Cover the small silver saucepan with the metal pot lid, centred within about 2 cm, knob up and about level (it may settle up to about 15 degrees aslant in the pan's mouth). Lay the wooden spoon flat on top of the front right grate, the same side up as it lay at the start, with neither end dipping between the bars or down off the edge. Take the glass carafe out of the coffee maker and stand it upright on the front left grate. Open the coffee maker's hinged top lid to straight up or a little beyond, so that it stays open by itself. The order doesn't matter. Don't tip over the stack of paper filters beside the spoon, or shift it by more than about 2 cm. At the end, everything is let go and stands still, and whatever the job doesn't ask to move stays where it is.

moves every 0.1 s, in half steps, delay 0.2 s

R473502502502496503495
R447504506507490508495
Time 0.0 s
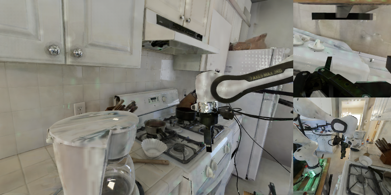C512 R582587398516598485451495413088e666491342

R418506507509486511490
R402506507509482511493
R398506509509480511500
R393506512509480511493
R392506513509480511493
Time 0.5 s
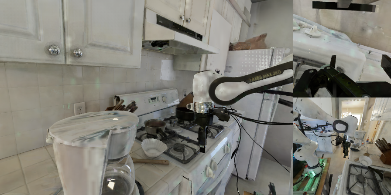C512 R568588399509599493458498409075e662490345

R390504514509480511495
R388504515509480511493
R389504517511478510492
R390506519511478510495
R390506519512478509493
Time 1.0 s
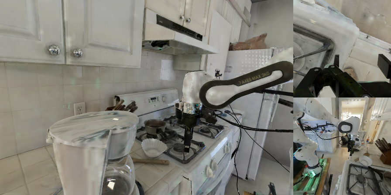C512 R552588400501600500467500406061e654489349

R388508520513478511493
R390506519513478511495
R389506517512478512492
R387506518512478512492
R387506518513480511493
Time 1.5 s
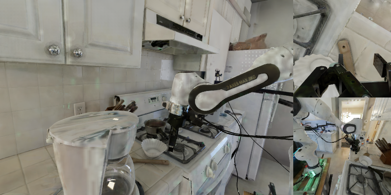C512 R533589402492599507478505403053e644489353

R392508518512480509493
R403508516511482507493
R414506516509484507500
R428504515509486507500
R440502512508488505500
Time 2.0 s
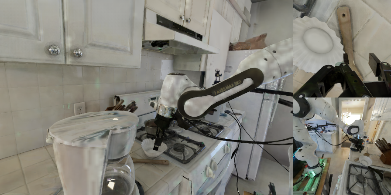C512 R517591403484598513487510401039e635490357

R450500509507488503500
R456500508505490504500
R460500507504490502500
R463500508504492502500
R463500508505492501500
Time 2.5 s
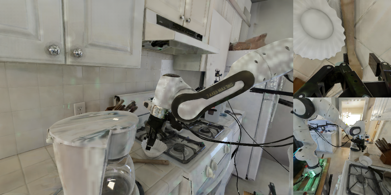C512 R510591404480597514491513401039e630492359

R463500508505492501500
R467500508505492501500
R474502506504494502500
R478500506
R482500506
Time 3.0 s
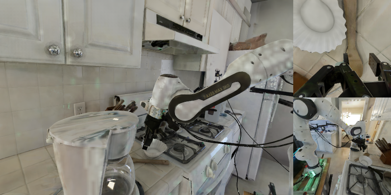C512 R506591405478596515493514401039e628492360

R484500505
R486498504
R488500503
R490500503
R495500503
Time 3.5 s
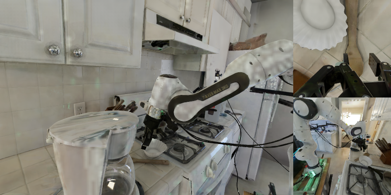C512 R505591405478596516494515401039e627493360

hold
hold
hold
hold
R532506502497498502500
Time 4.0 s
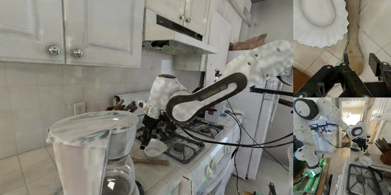C512 R504591405477596516495515401039e627493360

R559510502494496506500
R587516502492496510500
R609516500489496513500
R621512496489496513500
R626510493489496513500
R628508492490496515500
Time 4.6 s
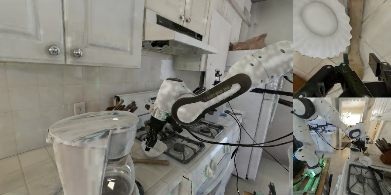C512 R513595408473596511498511401039e633491359

R612508489492496514500
R610514490490496515500
R609522488490496515500
R583518488491498512500
R553534487494498510500
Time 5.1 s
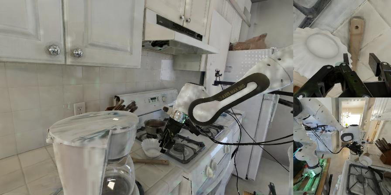C512 R531598409467594505502506400039e645489355

R522544487495500508500
R508542486497500507500
R499546491
R495544496
R493544497
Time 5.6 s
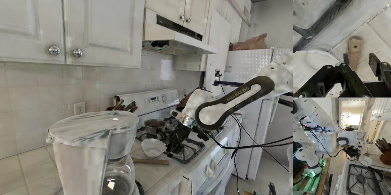C512 R536604408463593503503505400039e648489355

R496534498
R497530499
R497524499
R497524499
R495522499
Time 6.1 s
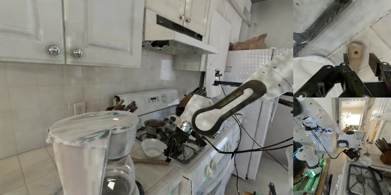C512 R535610408463593503503505400039e643489357

R495522499
R493522500
R496516500
R497512502
R498508501
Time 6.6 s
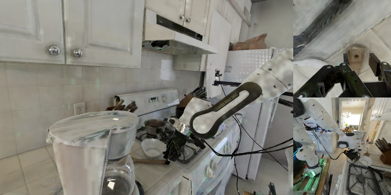C512 R534612408463593503503504400039e641490358

R500504500
hold
hold
R502504499498502501461
R502504499498502501461
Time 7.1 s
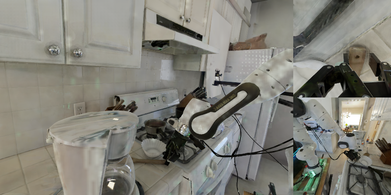C512 R533613408463593503503504400039e640490358

R502504499498502501465
R503504498500500500473
R503504498499500498474
R503504498499500498474
R503504498
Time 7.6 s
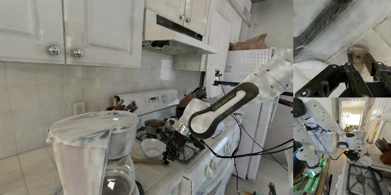C512 R533613409462592502502503400026e640490358

R503504498
R503504498
R503504498
R503504498
R503504498
R503504498
R503504498
R503504498
R503504498
R503504498
R503504498
R503504498
R503504498
R506508499499500498484
R507506500499500498493
R507506500
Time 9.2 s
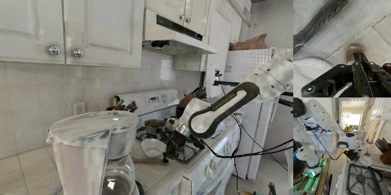C512 R533612408461592502502503400000e640490358

R507506500
R507498500
R507492500
R511488503498502492500
R514484503496502486500
R517486506496504481539
R518486508495504480539
R515486510494506482535
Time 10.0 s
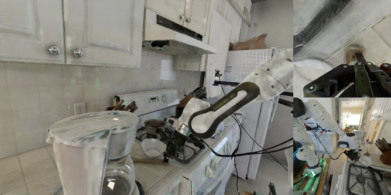C512 R534612408467594501503502400009e640490358

R511486510495506484525
R504488511498506489515
R496488509500504493506
R491492508
R487494505
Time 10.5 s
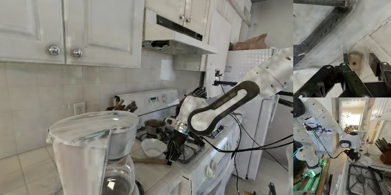C512 R537613409473596499502499400039e640490359

R486492508
R485492509
R482494509
R484496507
R484498507
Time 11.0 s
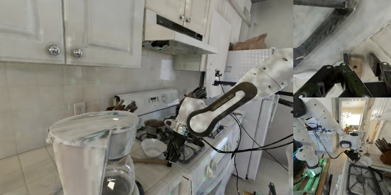C512 R537615408474597499502499400039e638490359

R485498506
R485498506
R486498508
R486498508
R486498508
R486498508
R488498507
R491498505
R496498505
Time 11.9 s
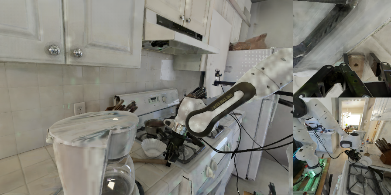C512 R535615409474597499501499400039e637490359

R499498503
hold
hold
hold
hold
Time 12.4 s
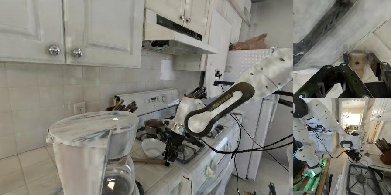C512 R534615409475597499501500400039e637490360

hold
hold
R501498502501500502461
R501498502501500502461
R503500501500500500465
R503500498500500500473
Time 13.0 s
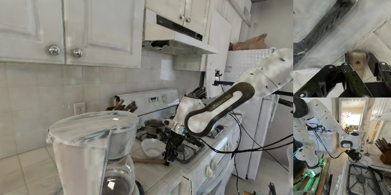C512 R534615410474597500501500400027e637490360

R503500498500500500473
R503500498500500500473
R503500498
R503500498
R503500498
R503500498
R503500498
R503500498
R503500498
R503500498
R503500498
R503500498
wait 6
R508488490
R515476482
R524454474
R527430468
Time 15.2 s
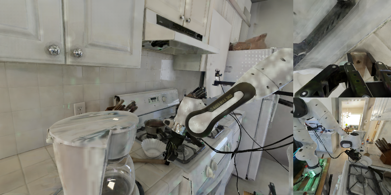C512 R535615409474597501500501400027e639490359

R529402471
R528380476
R527380486
R525390495
R517422497
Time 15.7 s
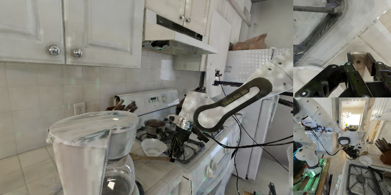C512 R541603405475597500501500400027e649489354

R508450498
R499470498
R495478499
R493480500
R491478501
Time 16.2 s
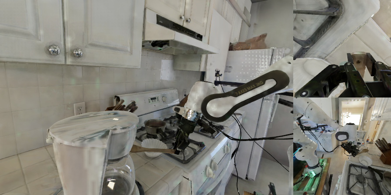C512 R544596405475597500501500400027e657489351

R491480501
R494486501
R496492500
hold
hold
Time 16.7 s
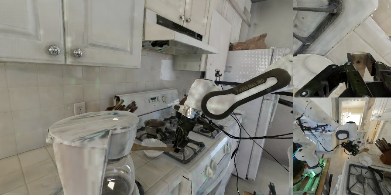C512 R543593405474597500501501400027e657489350

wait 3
R513498513499510503490
R525494527499520503490
R544486546501532506490
R560482558502540508490
R552484541504530507490
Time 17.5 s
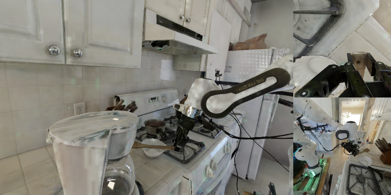C512 R545592408474597502492499400027e658490349

R556484543504534507490
R560484546505538509490
R548490537504530507490
R553490543507534508490
R556490548507540508490
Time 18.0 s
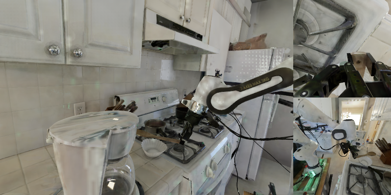C512 R555589418473596508469499405027e663490345

R563492555507548508490
R567492558509550507490
R567496558509552507490
R565498554510552506490
R564500553510552506490
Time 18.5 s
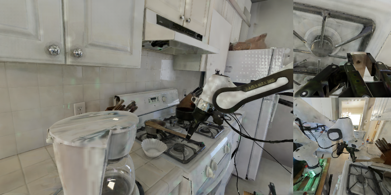C512 R567587428475595516443499418027e665492339

R564502553510552506490
R564502553510552506490
R565500554510552506490
R563500555510552506490
R563500555509550504490
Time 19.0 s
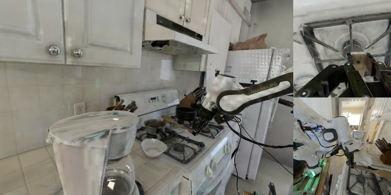C512 R579586438482595527418500443027e663492333

R563502555509550504490
R562502556509550504490
R561500559509550504490
R560502562509550504490
R555502572508548502490
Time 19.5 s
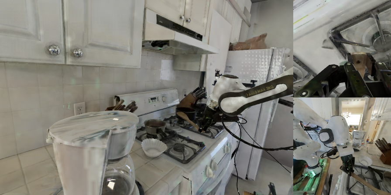C512 R594586449493594535403501477027e658492330

R551502581508544502490
R534504577508536502490
R530508585507530500490
R526510591505528501490
R527510600505526501490
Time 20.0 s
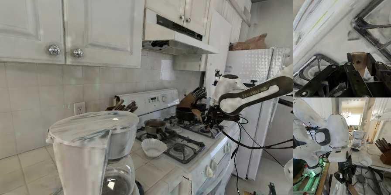C512 R605585459502592538400501503027e652491332

R514510582505518501490
R514510587505516501490
R514510590505516501490
R518510601505518501490
R511510584505514501490
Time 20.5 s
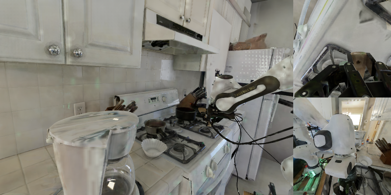C512 R611585472509592539402501519027e647490342

R511512584505512501490
R509512581505512501490
R508510579505512501490
R506510573504510500490
R502510562503506501490
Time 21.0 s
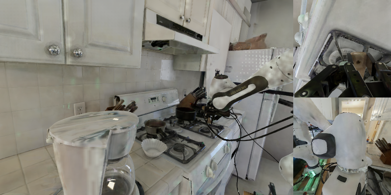C512 R617586485514591540405501530027e645489353

R500510551503504501490
R499508542503504501490
R499508538
R499506533502502499490
R500506531502502499490
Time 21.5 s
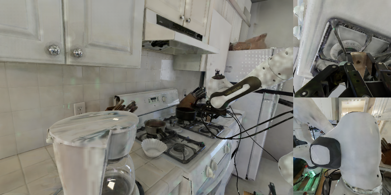C512 R619586493515590540406500535027e644490360

R500508531502502499490
R500508528502502499490
R499508522
R497508518
R495508512
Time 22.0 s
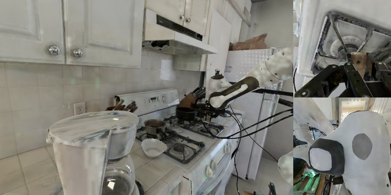C512 R620586496516590540407500538027e644490363

R494506510
R496506509
R496506509
R495506508
R494506506
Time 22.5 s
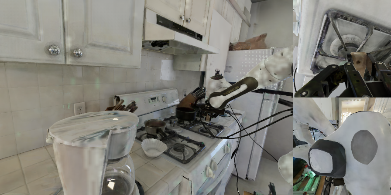C512 R620586497516590541407500538027e644490364

R496504505
R495502503
R496500500
R496498500
R497498499
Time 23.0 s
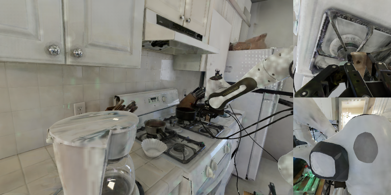C512 R619587498517590540407501537027e644490366

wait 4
R499510498497508502490
R498522497493514504490
R497540495488524507490
R499554494482532509490
R497562495478538511490
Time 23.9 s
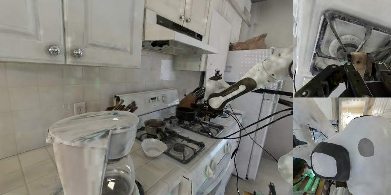C512 R619589498517590539409499542027e643491367

R494566494477542512490
R494564494477540512490
R493560492478536511490
R492550495482526509490
R494540494487518505490
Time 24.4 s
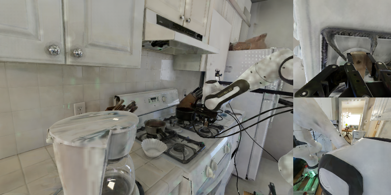C512 R619600497518595526421498561027e643493375

R494532494489512504490
R496522493490508503490
R498518492492506502490
R498516492494504501490
R498518492494504501490
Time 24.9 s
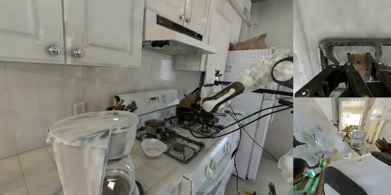C512 R618606497518596522425499567027e642495380

R497520495494502501490
R497518495
R498514497
R499508498
R499504498
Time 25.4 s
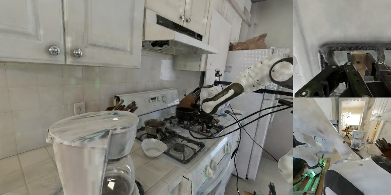C512 R618609496518596520426500567027e642495382

hold
hold
R497502499498502501523
R497502499498502501523
R497502499498502501523
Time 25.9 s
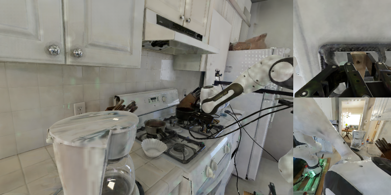C512 R618609497518596520426500567027e642495382

R498502497498502501514
hold
hold
hold
hold
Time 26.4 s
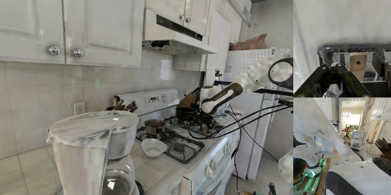C512 R618609497518597519426500568050e642495382

hold
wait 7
R500470500
R500442500
R488424503501486502500
R477414504503472501500
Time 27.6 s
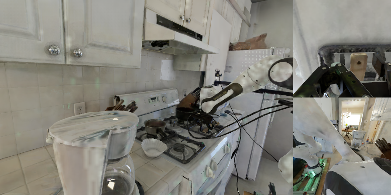C512 R618608497518597518427500569050e642495382

R464432505503458501500
R456452505502450499500
R450472506502444499500
R448480510502442499500
R446482516504440500500
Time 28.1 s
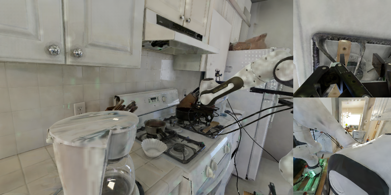C512 R611596498513596523415499552050e641494378

R445480521507440500500
R444480524508440502500
R445482526508440502500
R444482527508440502500
R445484528508440502500
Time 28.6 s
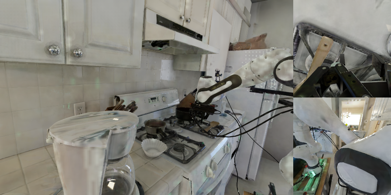C512 R601592500505596527402499520050e640494378

R441484530508440502500
R441486533508440502500
R442486535508440502500
R440486536508440502500
R441486538508440502500
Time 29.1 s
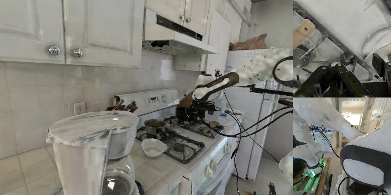C512 R590589502494596528401498486050e640494379

R441486538510440501500
R444486535508442502500
R449486535508446502500
R462490530507458500500
R471492526504462500500
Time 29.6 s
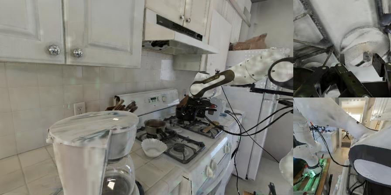C512 R579586505483595527412498453050e638496383

R477492523504466500500
R480492521503470501500
R483492522503474501500
R489494521503478501500
R491494520503480501500
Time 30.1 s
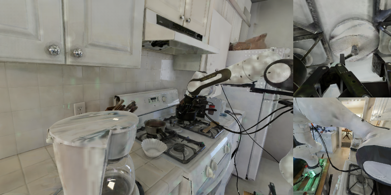C512 R573584507479594525422499438050e637498386

R491494520503478501500
R490494518503478501500
R494494517503484501500
R499496517503488501500
R502498515503492501500
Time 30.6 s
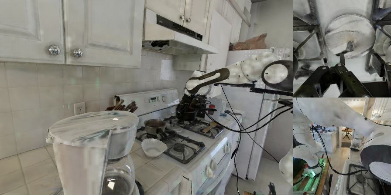C512 R570583508477594523428499430050e637499388

R506498515503494501500
R505498513503494501500
R507498512503494501500
R507500512
R503500510
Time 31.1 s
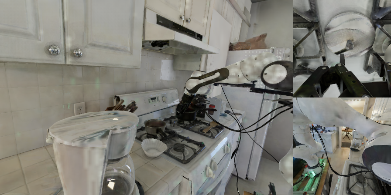C512 R570583509476594523430500429050e637499389

R500500504
R497500502
hold
hold
hold
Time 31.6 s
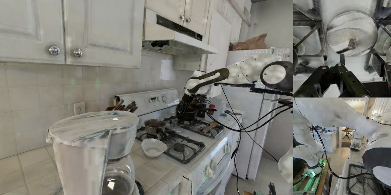C512 R571583510476594523431500428050e638499390

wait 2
R493524509
R486548515
R477572523
R471586529
R475566524
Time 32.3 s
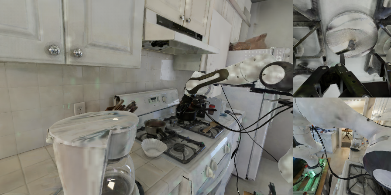C512 R570587511475594522431499428050e637501392

R479558527
R481548527
R487536524505502497500
R488536523505502497500
R489532521505504497500
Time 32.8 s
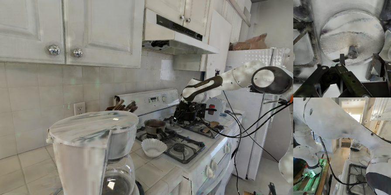C512 R566599513473594521432497427050e635505398

R491530520505504497500
R493522516504504495500
R495520515504504495500
R495518515506504494500
R495518515506504494500
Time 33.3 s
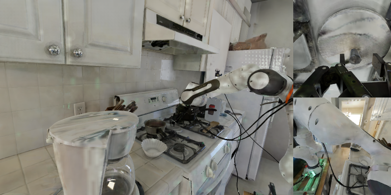C512 R564605515473594521432497427050e634508402

R495516515504504495500
R494516513505504497500
R495516515505504497500
R498512513505504497500
R497508511504504495500
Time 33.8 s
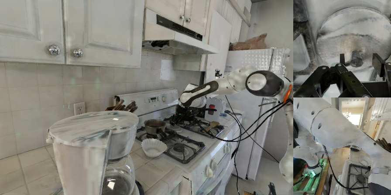C512 R564607516473594521432497426050e634509403

R499504510504504495500
R498502508504504495500
R500502507504504495500
R500502507504504495500
R499502505504504495460
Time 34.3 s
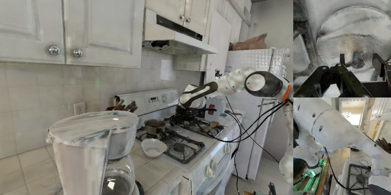C512 R563608517474594522432498427050e633510404

R498502504503504498460
R499500503502502499460
R503500501500502500465
R504500500500500500475
R503500501500500500476
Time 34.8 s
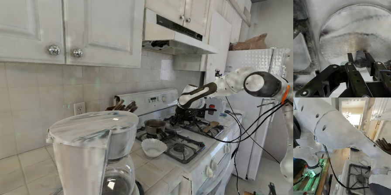C512 R563608517475594524431500428024e632510404

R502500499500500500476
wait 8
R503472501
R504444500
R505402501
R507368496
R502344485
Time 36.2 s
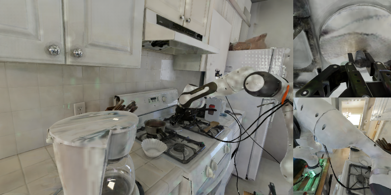C512 R563605519475593525431501428024e633509402

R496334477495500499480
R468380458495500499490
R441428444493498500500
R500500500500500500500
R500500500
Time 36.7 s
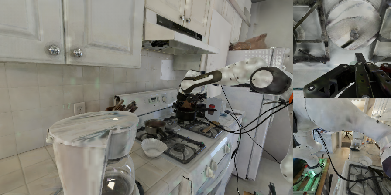C512 R560579518476593527431503428000e633505397

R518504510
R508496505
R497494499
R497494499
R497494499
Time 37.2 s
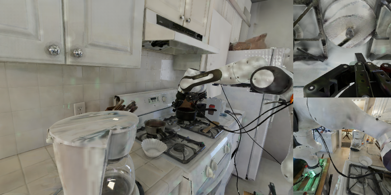C512 R561580518476593527430503429000e633504396

R498520504498498501540
R498548508498496501540
R498578513497496502540
R499598514497496502534
R500578512497494502525
R500572512497494502515
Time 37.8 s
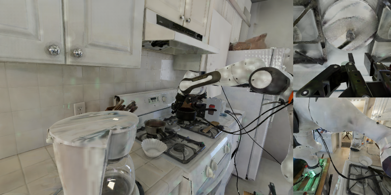C512 R561588519476594526430502429033e632506398

R499560510497494502505
R500544507
R496542509
R494538510
R493536509
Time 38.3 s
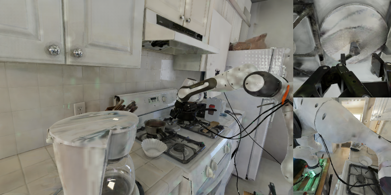C512 R561599520476594524430500428048e631510403

R493526509
R493522509
R493518509
R492518510
R492518510
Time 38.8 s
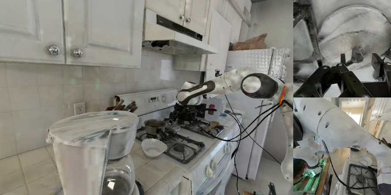C512 R560604521476594523430500428048e631512405

R490520511
R490520511
R490516511
R492510510
R493504509
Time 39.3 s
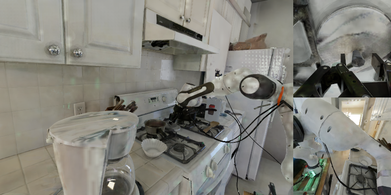C512 R560607521475594523430499428048e630513406

R496502509
R496502509
R497502507
R498504504
R497502502
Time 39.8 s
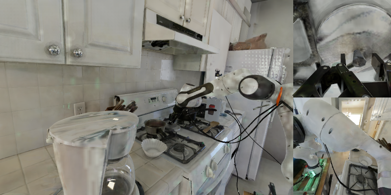C512 R559608522475594524431500427048e630514407

hold
hold
hold
hold
hold
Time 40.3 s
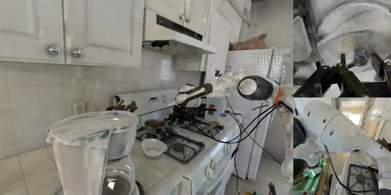C512 R559608523475594524432500427048e629515407

hold
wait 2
R502502496500500500492
R503504493500500500492
R503504493500500500460
R503504493500500500460
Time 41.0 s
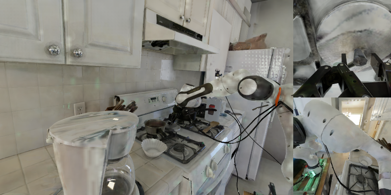C512 R559608523475594523432500427039e629515407

R503504493500500500465
R503504493500500500475
R500504493500500500477
R500504493500500500477
R500504493500500500477
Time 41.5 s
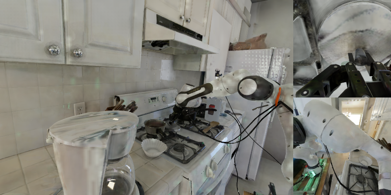C512 R559608523475594524432500427023e629515407

R500504493
R500504493
R502502492
R500502493
R500502493
R501502495
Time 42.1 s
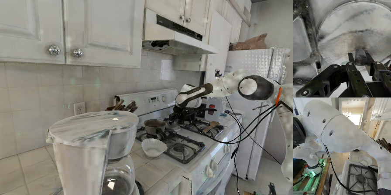C512 R559608523474594524432500427023e630514407

hold
hold
hold
hold
hold
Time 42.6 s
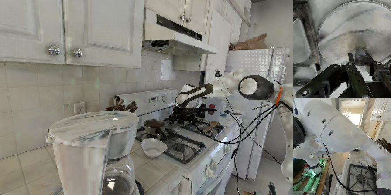C512 R559609522475594524432500427023e630513406

R501472502
R504446502
R505414504
R505386509
R505362513
R506352515
R486364499
R465380484
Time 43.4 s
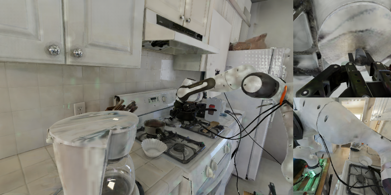C512 R559593521475594523432499427023e630510403

R442420469500502500490
R429454459497504499490
R430476460497506499490
R433486461498506497490
R438486462500506496490
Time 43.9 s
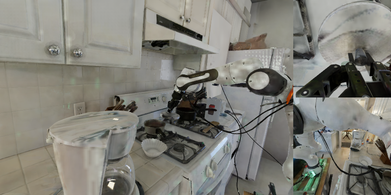C512 R549580512474594521434498425023e629507398

R443486467501506495490
R442486465501508495490
R443486462501508495490
R446486464501508495490
R448486468502506496490
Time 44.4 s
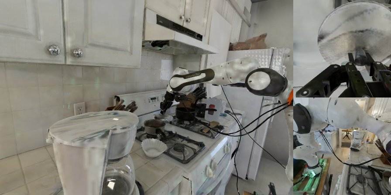C512 R535581501474595518434496425023e624506395

R454486474502506496490
R466488485502508496490
R476496495504508495490
R486504504504508495490
R494504513505508497490
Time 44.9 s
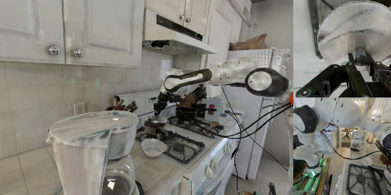C512 R525582492475595517434495425023e621506394

R498508520505506497490
R498508524506506499490
R496510528506506499490
R495504531507506500490
R493504532510506501490
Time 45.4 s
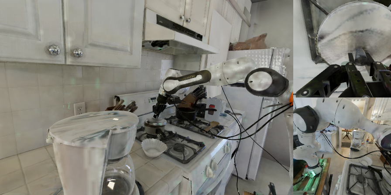C512 R524586490477596515434495425023e621507393

R494504534510506501490
R494506534510506501490
R494506534510506501490
R494500534510506501490
R496500533507508500490
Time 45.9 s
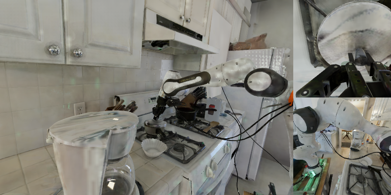C512 R524588490476596515434496425023e620507394

R495500531507508500490
R495500531507508500490
R495500531507506500490
R495500531507506500490
R496500528507506500490
R495498524504504500490
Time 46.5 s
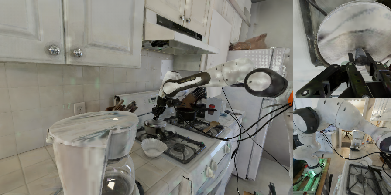C512 R524588491476596517433496426023e620507394

R497496518
R497496511
R499496505
R498496501
R499496498
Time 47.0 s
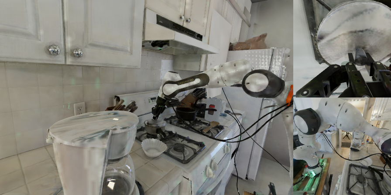C512 R524589494477595519431498427023e620508395

R500496496
R501496495
R501496495
R502496496
R502496496
R502498496
R504498495
R502498496
R502498496
R502498496
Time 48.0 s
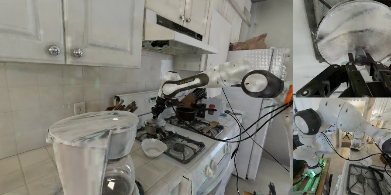C512 R523588494477595519431498427023e619509395

hold
hold
R501498497500500500525
R501498497500500500525
R501498497500500500525
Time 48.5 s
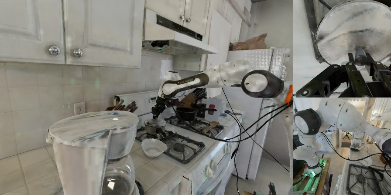C512 R524588494477595519431498427023e619509395

R501500497500500500516
R501502497500500500506
R501504497
R502504499
R503504498
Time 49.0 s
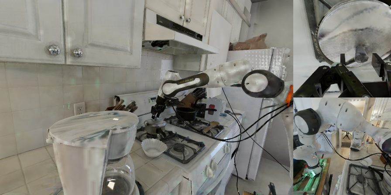C512 R523588494477595519432498427048e619508395

R503504498
R503504498
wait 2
R508472493
R515444486
R521416462501492506500
R527402435504486511500
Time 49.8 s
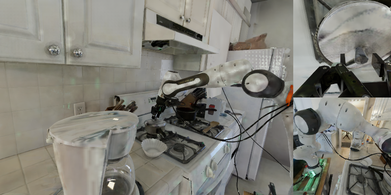C512 R524586494477595520432498427048e621507393

R526416415506476518493
R525436401508470521493
R519460410510470520500
R518472413512470521495
R516474414513468522495
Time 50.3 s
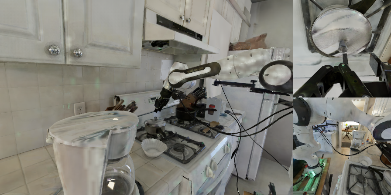C512 R526570481466592518441493419041e628498381

R514474422513472522500
R516470421515472521500
R515466419516470523500
R514468426516472523500
R514468426518472522492
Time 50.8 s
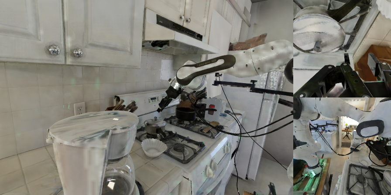C512 R527565464450586513458490410036e635492366

R512466423518472522492
R511468428518474522494
R509468425516474523495
R510468422516472523495
R507472426515474521500
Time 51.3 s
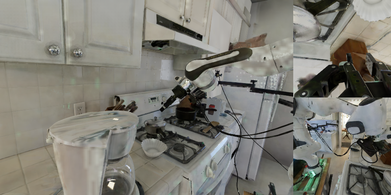C512 R528558449436577508477491403027e642489353

R504472421512472523500
R500472414510470524500
R499474417509472523500
R494476415507472524492
R490476413505472525492
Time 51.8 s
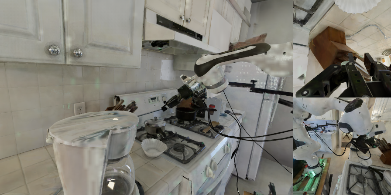C512 R527552432424565499497494400022e650490343

R488478414504472523495
R486482413504472523500
R480484412503472524500
R477484411501472525500
R476486412501474525493
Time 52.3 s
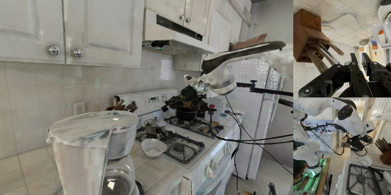C512 R524548414417553484515495401015e656490339

R472488414499474526493
R470490415499474526500
R479494441500482519500
R475496443500482519500
R472494437498480520500
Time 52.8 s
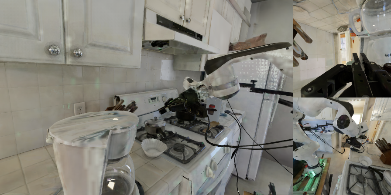C512 R519546398414541470530495405008e659491338

R467494424497478523500
R472498445499484517500
R471502447499484517494
R469502451499484517494
R467504452499484517500
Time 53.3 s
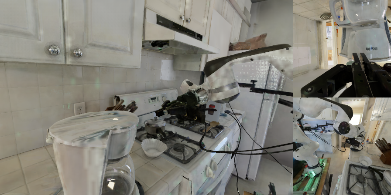C512 R515543384414530459542496409006e660491339

R468506461498486515500
R471508471498488513500
R473510479499490510500
R475508485501492509490
R477508488501494509498
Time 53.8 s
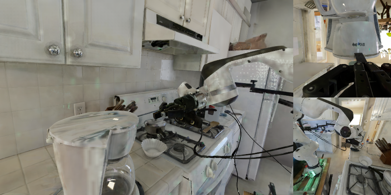C512 R512542375416522450551498414002e659490341

R477506493500496507498
R477506493500496507500
R477506493501496506500
R477508493501496506500
R478508499500496504500
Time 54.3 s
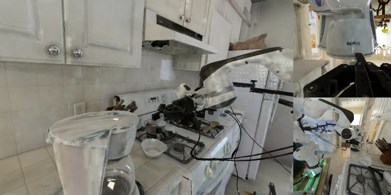C512 R511542371417518447554499416000e658490342

R479510503
R482510509
R481508511
R481506511
R481506511
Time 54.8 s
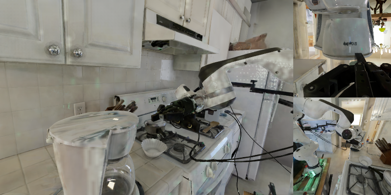C512 R510542369418517445555499417000e657490343

R483506510
R486506508
R491502505
R497500502
hold
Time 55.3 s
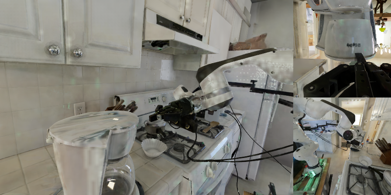C512 R508543370418517445555500417000e655490344

R502496499
R503498498
R503498498
R503500498
R503500498
R503500498
R503500498
R503500498
R481504483
R458510469
R441514460
R431518462
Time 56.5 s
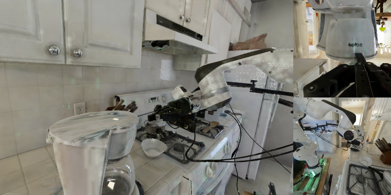C512 R507543369418516445556500417000e654489345

R434516474
R440514485
R450504495
R461494500
R470482504
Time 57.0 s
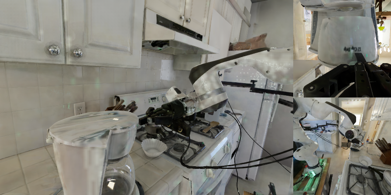C512 R499543361418516444556500417000e650489346

R475476505
R480470505
R481466504501504495500
R476454495501504495500
R470442488501504495500
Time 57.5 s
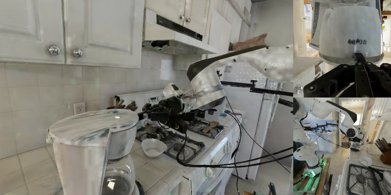C512 R496538362418514445556501417000e649489347

R454428474501502495500
R440416466502502492500
R423404457502502492500
R406396451500502493500
R388400445501502495500
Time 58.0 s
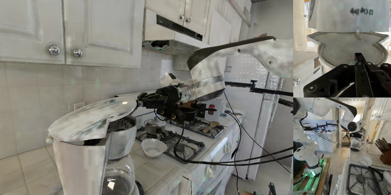C512 R490525356418515445556502417000e648489346

R374408445500502496500
R374432452499502494500
R378452459499502494500
R382466466497502495500
R403478478
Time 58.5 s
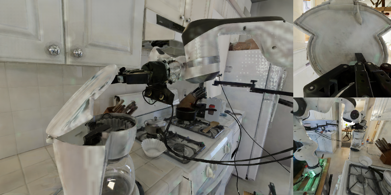C512 R474507344418516445556502417000e640490349

R404482476
R402484472
R409484473
R410488470
R415492474
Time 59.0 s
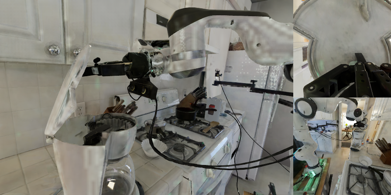C512 R459504336419516444557501418000e627492354

R419494478
R426496481
R435496485
R443496490
R451496492
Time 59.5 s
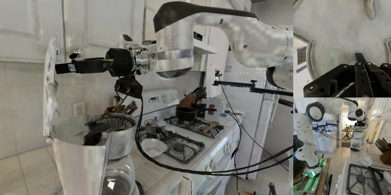C512 R451503331419517444557501418000e618495356

R456496496
R459496497
R460496496
R460496496
R466498497
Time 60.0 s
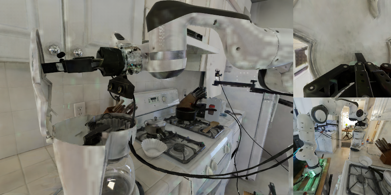C512 R446503329419517444557501418000e613497357

R469498500
R476498503
R477498504
R480498505
R480498505
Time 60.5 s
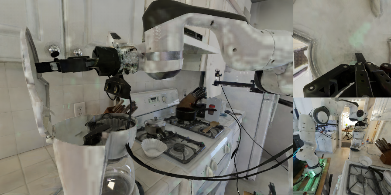C512 R444503328419516444557501418000e611499357

R482498501
R487500501
R493500500
hold
hold
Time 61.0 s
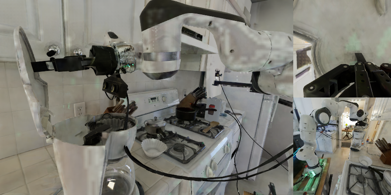C512 R442503329418517446555500417000e610499357

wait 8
R528502516
R552504529
R576504546
R597506554
R609508554
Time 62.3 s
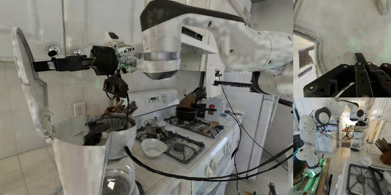C512 R444503332417516447554499416000e612498357

R591510539
R589516540504496500500
R589522545504496500500
R594526553504496500500
R580520545504496500500
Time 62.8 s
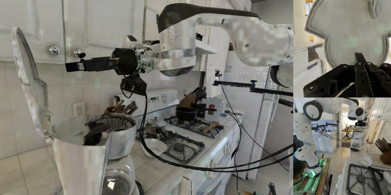C512 R456503340417518447553499415000e624493355

R575524551503496498514
R570530556505494497505
R571540565506494494500
R559534553505494497495
R552540555509494495507
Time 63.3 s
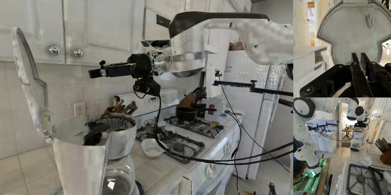C512 R467507351417522448553499415005e632491353

R544546558509492492507
R542552566511492491506
R536542553508492493500
R534544557507494491506
R530548559508494490506
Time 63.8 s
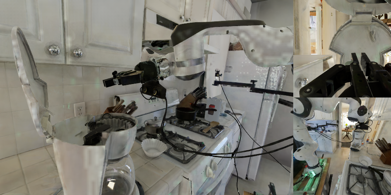C512 R472515363419529449554500416012e635490354

R529554569509492488500
R523544554506492490500
R518550554505494488507
R515558552505494488507
R514568555505494485505
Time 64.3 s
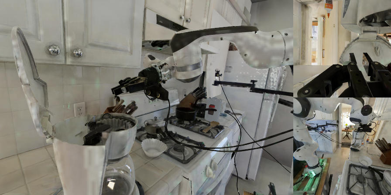C512 R476524374422537450554502416020e634491356

R511552542503494489500
R507560535502496487508
R503568528502496487508
R500582528503496486505
R500566523503498489500
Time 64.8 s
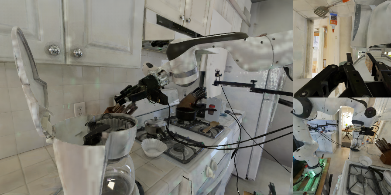C512 R477535382425546452554502416033e631492359

R494572517503500489507
R490576511504502491507
R485588506506502490505
R488572500505502492500
R486576497505502492508
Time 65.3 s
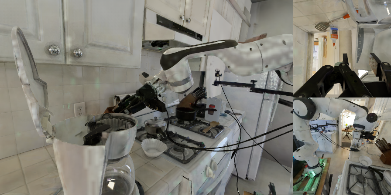C512 R476549385429553454555500416040e626493362

R485580498507502491507
R485592498508502490506
R487574498505502492500
R487574498503500493500
R486568499
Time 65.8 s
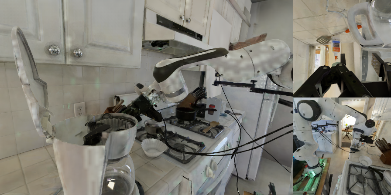C512 R473564384432559457553500415048e621495365

R487566501
R487560501504498500500
R487550501
R487540501501496502500
R488532500
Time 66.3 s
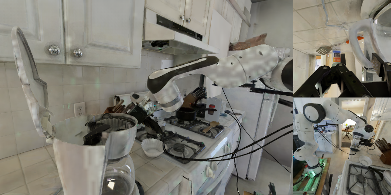C512 R471575383433562458553499415048e617497367

R488526503
R486520504500496504500
R485518502501496506500
R485518502501496506500
R485518502501496506500
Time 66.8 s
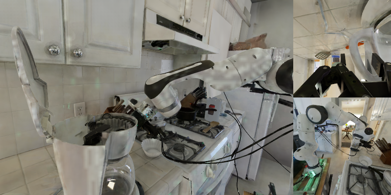C512 R470580383435563457554499416048e614499368

R485514502
R488508503
R488502503
R490500503
R490498503
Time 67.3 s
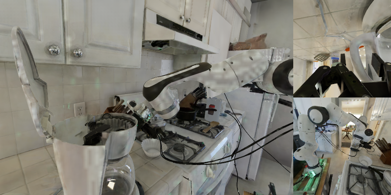C512 R469583383435563457555499416048e613500369

R490500503
R492500502
R494502501
R497500502
hold
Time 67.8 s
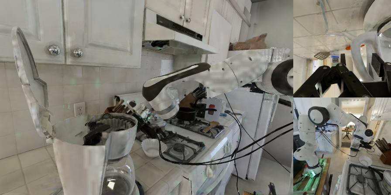C512 R468583383434561457555501417048e612500369

hold
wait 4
R487508487
R475512478
R473514474
R468516473
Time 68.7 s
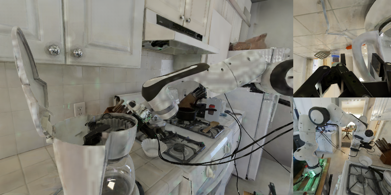C512 R467583382434561457555501417048e611501369

R467514476
R467512480
R474508488
R478506490
R480506491
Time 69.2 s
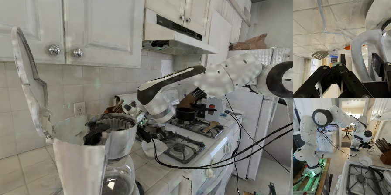C512 R463585378434561456556502417048e608502370

R479506489
R478506487
R477508486
R481506488
R486504492
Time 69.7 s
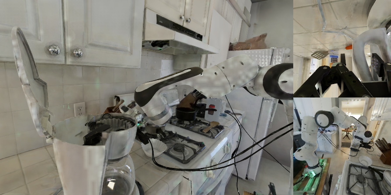C512 R460586376433560456556502417048e606504370

R490502494
R493500497
R495500496
R496502498
hold
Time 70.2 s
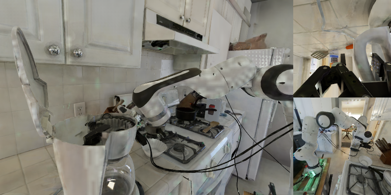C512 R458587376433560456555501417048e605505370

hold
hold
hold
R500500500500498500460
R500498500500498500460
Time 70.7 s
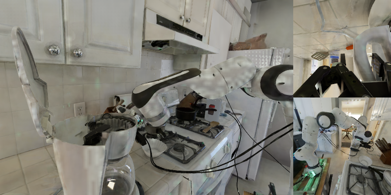C512 R458587375434561457555500417048e604505370

R502498499500498500460
R502498499499498498467
R502498499499498498468
R502498499497500499468
R502498499498500501468
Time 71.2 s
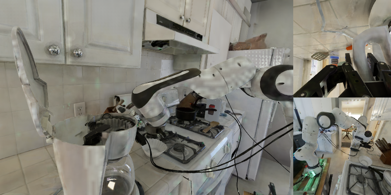C512 R458587376434562457555501417032e604505370

hold
hold
hold
hold
hold
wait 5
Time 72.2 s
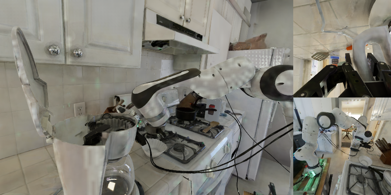C512 R458587375434561457555500416032e604505370

hold
hold
hold
hold
hold
hold
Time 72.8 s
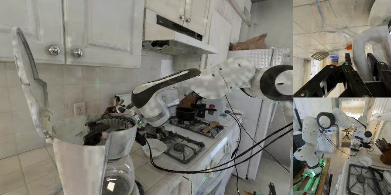C512 R458587375434561456555500417032e604505370

hold
R510494506496504498490
R516492511493510497490
R523488514491516496490
R528484516490522494490
R544482523491524493490
R555484530491526493490
R566486537493528492490
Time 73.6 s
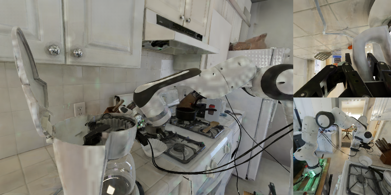C512 R460587378432559457551496414032e607504370

R571488541494528494490
R577490543494528494490
R579492544495526496490
R586492547497524495490
R592492550500522496490
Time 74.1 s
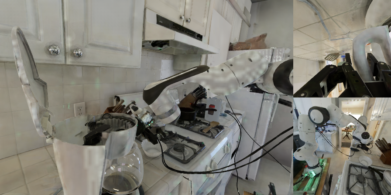C512 R471586385428559463539489409032e614499368

R581492542501518497490
R582490544501518497490
R583488546499518498490
R576488541500516500490
R577482547500514500490
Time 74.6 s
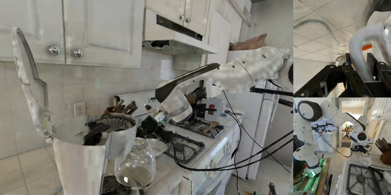C512 R485586394425559469529488405032e623494364

R578478549500514500490
R581476554500514500490
R563478539500510500490
R564478541500510500490
R566478544500512500490
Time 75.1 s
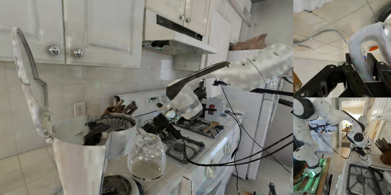C512 R497584405423559476521488403032e631492361

R573478552500514500490
R560480539499510498490
R564480541499510498490
R566480544499510498490
R575482556499512498490
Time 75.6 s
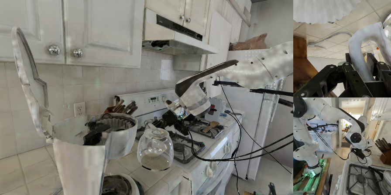C512 R507581414421559481514488402032e637490358

R562486542501510497490
R563486547501510497490
R564488548501510497490
R569490557501510497490
R557492545500508496490
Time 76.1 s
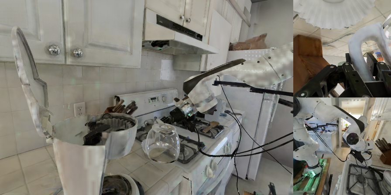C512 R517579424420558487507488401032e642489356

R557494550500508496490
R558496554499508498490
R563498563499510498490
R553498550499508498490
R552500553500508496490
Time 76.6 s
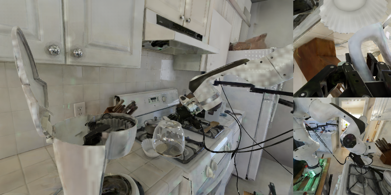C512 R527579435419558492501488401032e644489356

R554500556500508496490
R558502566500510496490
R545500552499508498490
R546502558499506498490
R547504563500506496490
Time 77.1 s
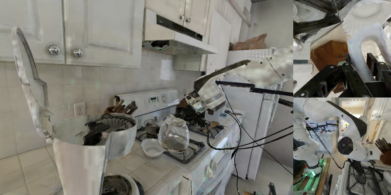C512 R538579446419558497494488401032e646489358

R554506575500508496490
R540506563500508496490
R538506568498508497490
R541508573498508497490
R547510584500508496490
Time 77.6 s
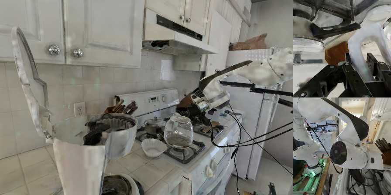C512 R547579455419558502489488401032e646489359

R536510569500506496490
R534518573500504496490
R533524576498504497490
R538530587498504497490
R530526573
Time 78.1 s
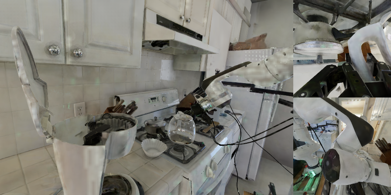C512 R556581468419558506484488402032e644490364

R522534573
R514536566
R508538565
R506534557
R503534547
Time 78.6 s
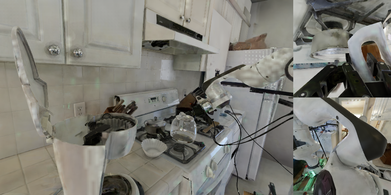C512 R561586477419558507483488402032e642492371

R500530539
R498528532
R497520527
R497518523
R498518520
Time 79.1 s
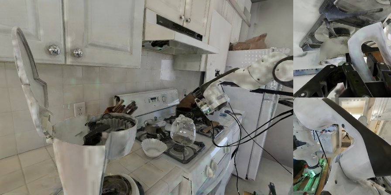C512 R562591482420559506483488402032e639494377

R497520518
R498522515
R498518515
R498514515
R498508515
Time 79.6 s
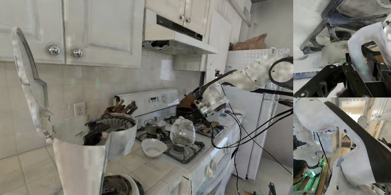C512 R561594482420559506484488402032e637495379

R498504515
R498504515
R499504514
R498504513
R499504510
R499504505
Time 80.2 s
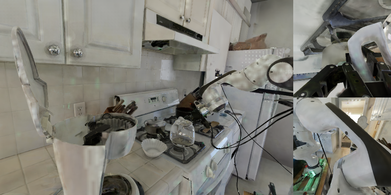C512 R561595483419559506484488402032e637495380

hold
hold
hold
hold
R502502499499502498514
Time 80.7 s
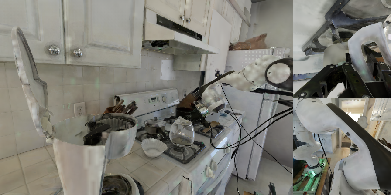C512 R561595484419559506483488402032e636495381

R501500497499502498513
R501500497499502498513
R501502497501500497506
R502504496
R502504496
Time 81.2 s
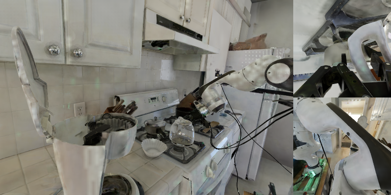C512 R561595485419559507483487402045e636496381

R502504496
R502504496
R502504496
R502504496
R502504496
R520496495
R538488494
R555478491
R567470491
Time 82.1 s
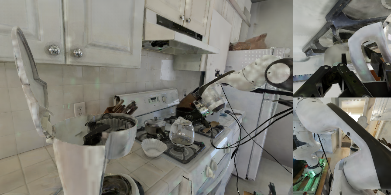C512 R562595484420560506483488402045e637495380

R571452486498502504514
R570436481496500505514
R573418478497498507530
R575406477497498507520
R566412475497498507529
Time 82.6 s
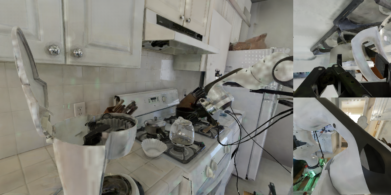C512 R574589485422561509481490402059e642493375

R556424473494498506519
R534452475494498506509
R517474478494496506500
R508492482495496503500
R502498485495496503500
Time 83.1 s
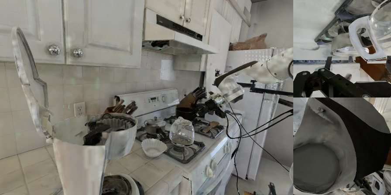C512 R584576484421560510481490402088e647491368

R503498486495496503500
R502496487495496503500
R504496491
R504496495
R503496498
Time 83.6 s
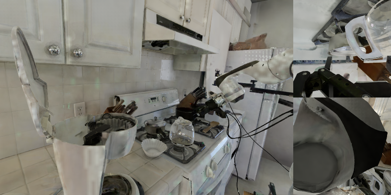C512 R584576482420560507482488402088e648491368

hold
hold
hold
hold
hold
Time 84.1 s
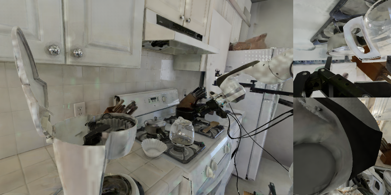C512 R584576482420560506483487402088e648491368

hold
hold
hold
hold
hold
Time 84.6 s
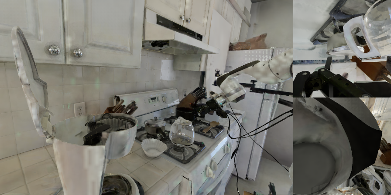C512 R584576482420560506483487402088e648491367

hold
hold
hold
hold
hold
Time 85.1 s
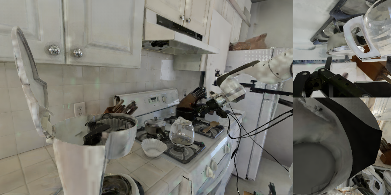C512 R584576482420560506483488402088e648491367

done
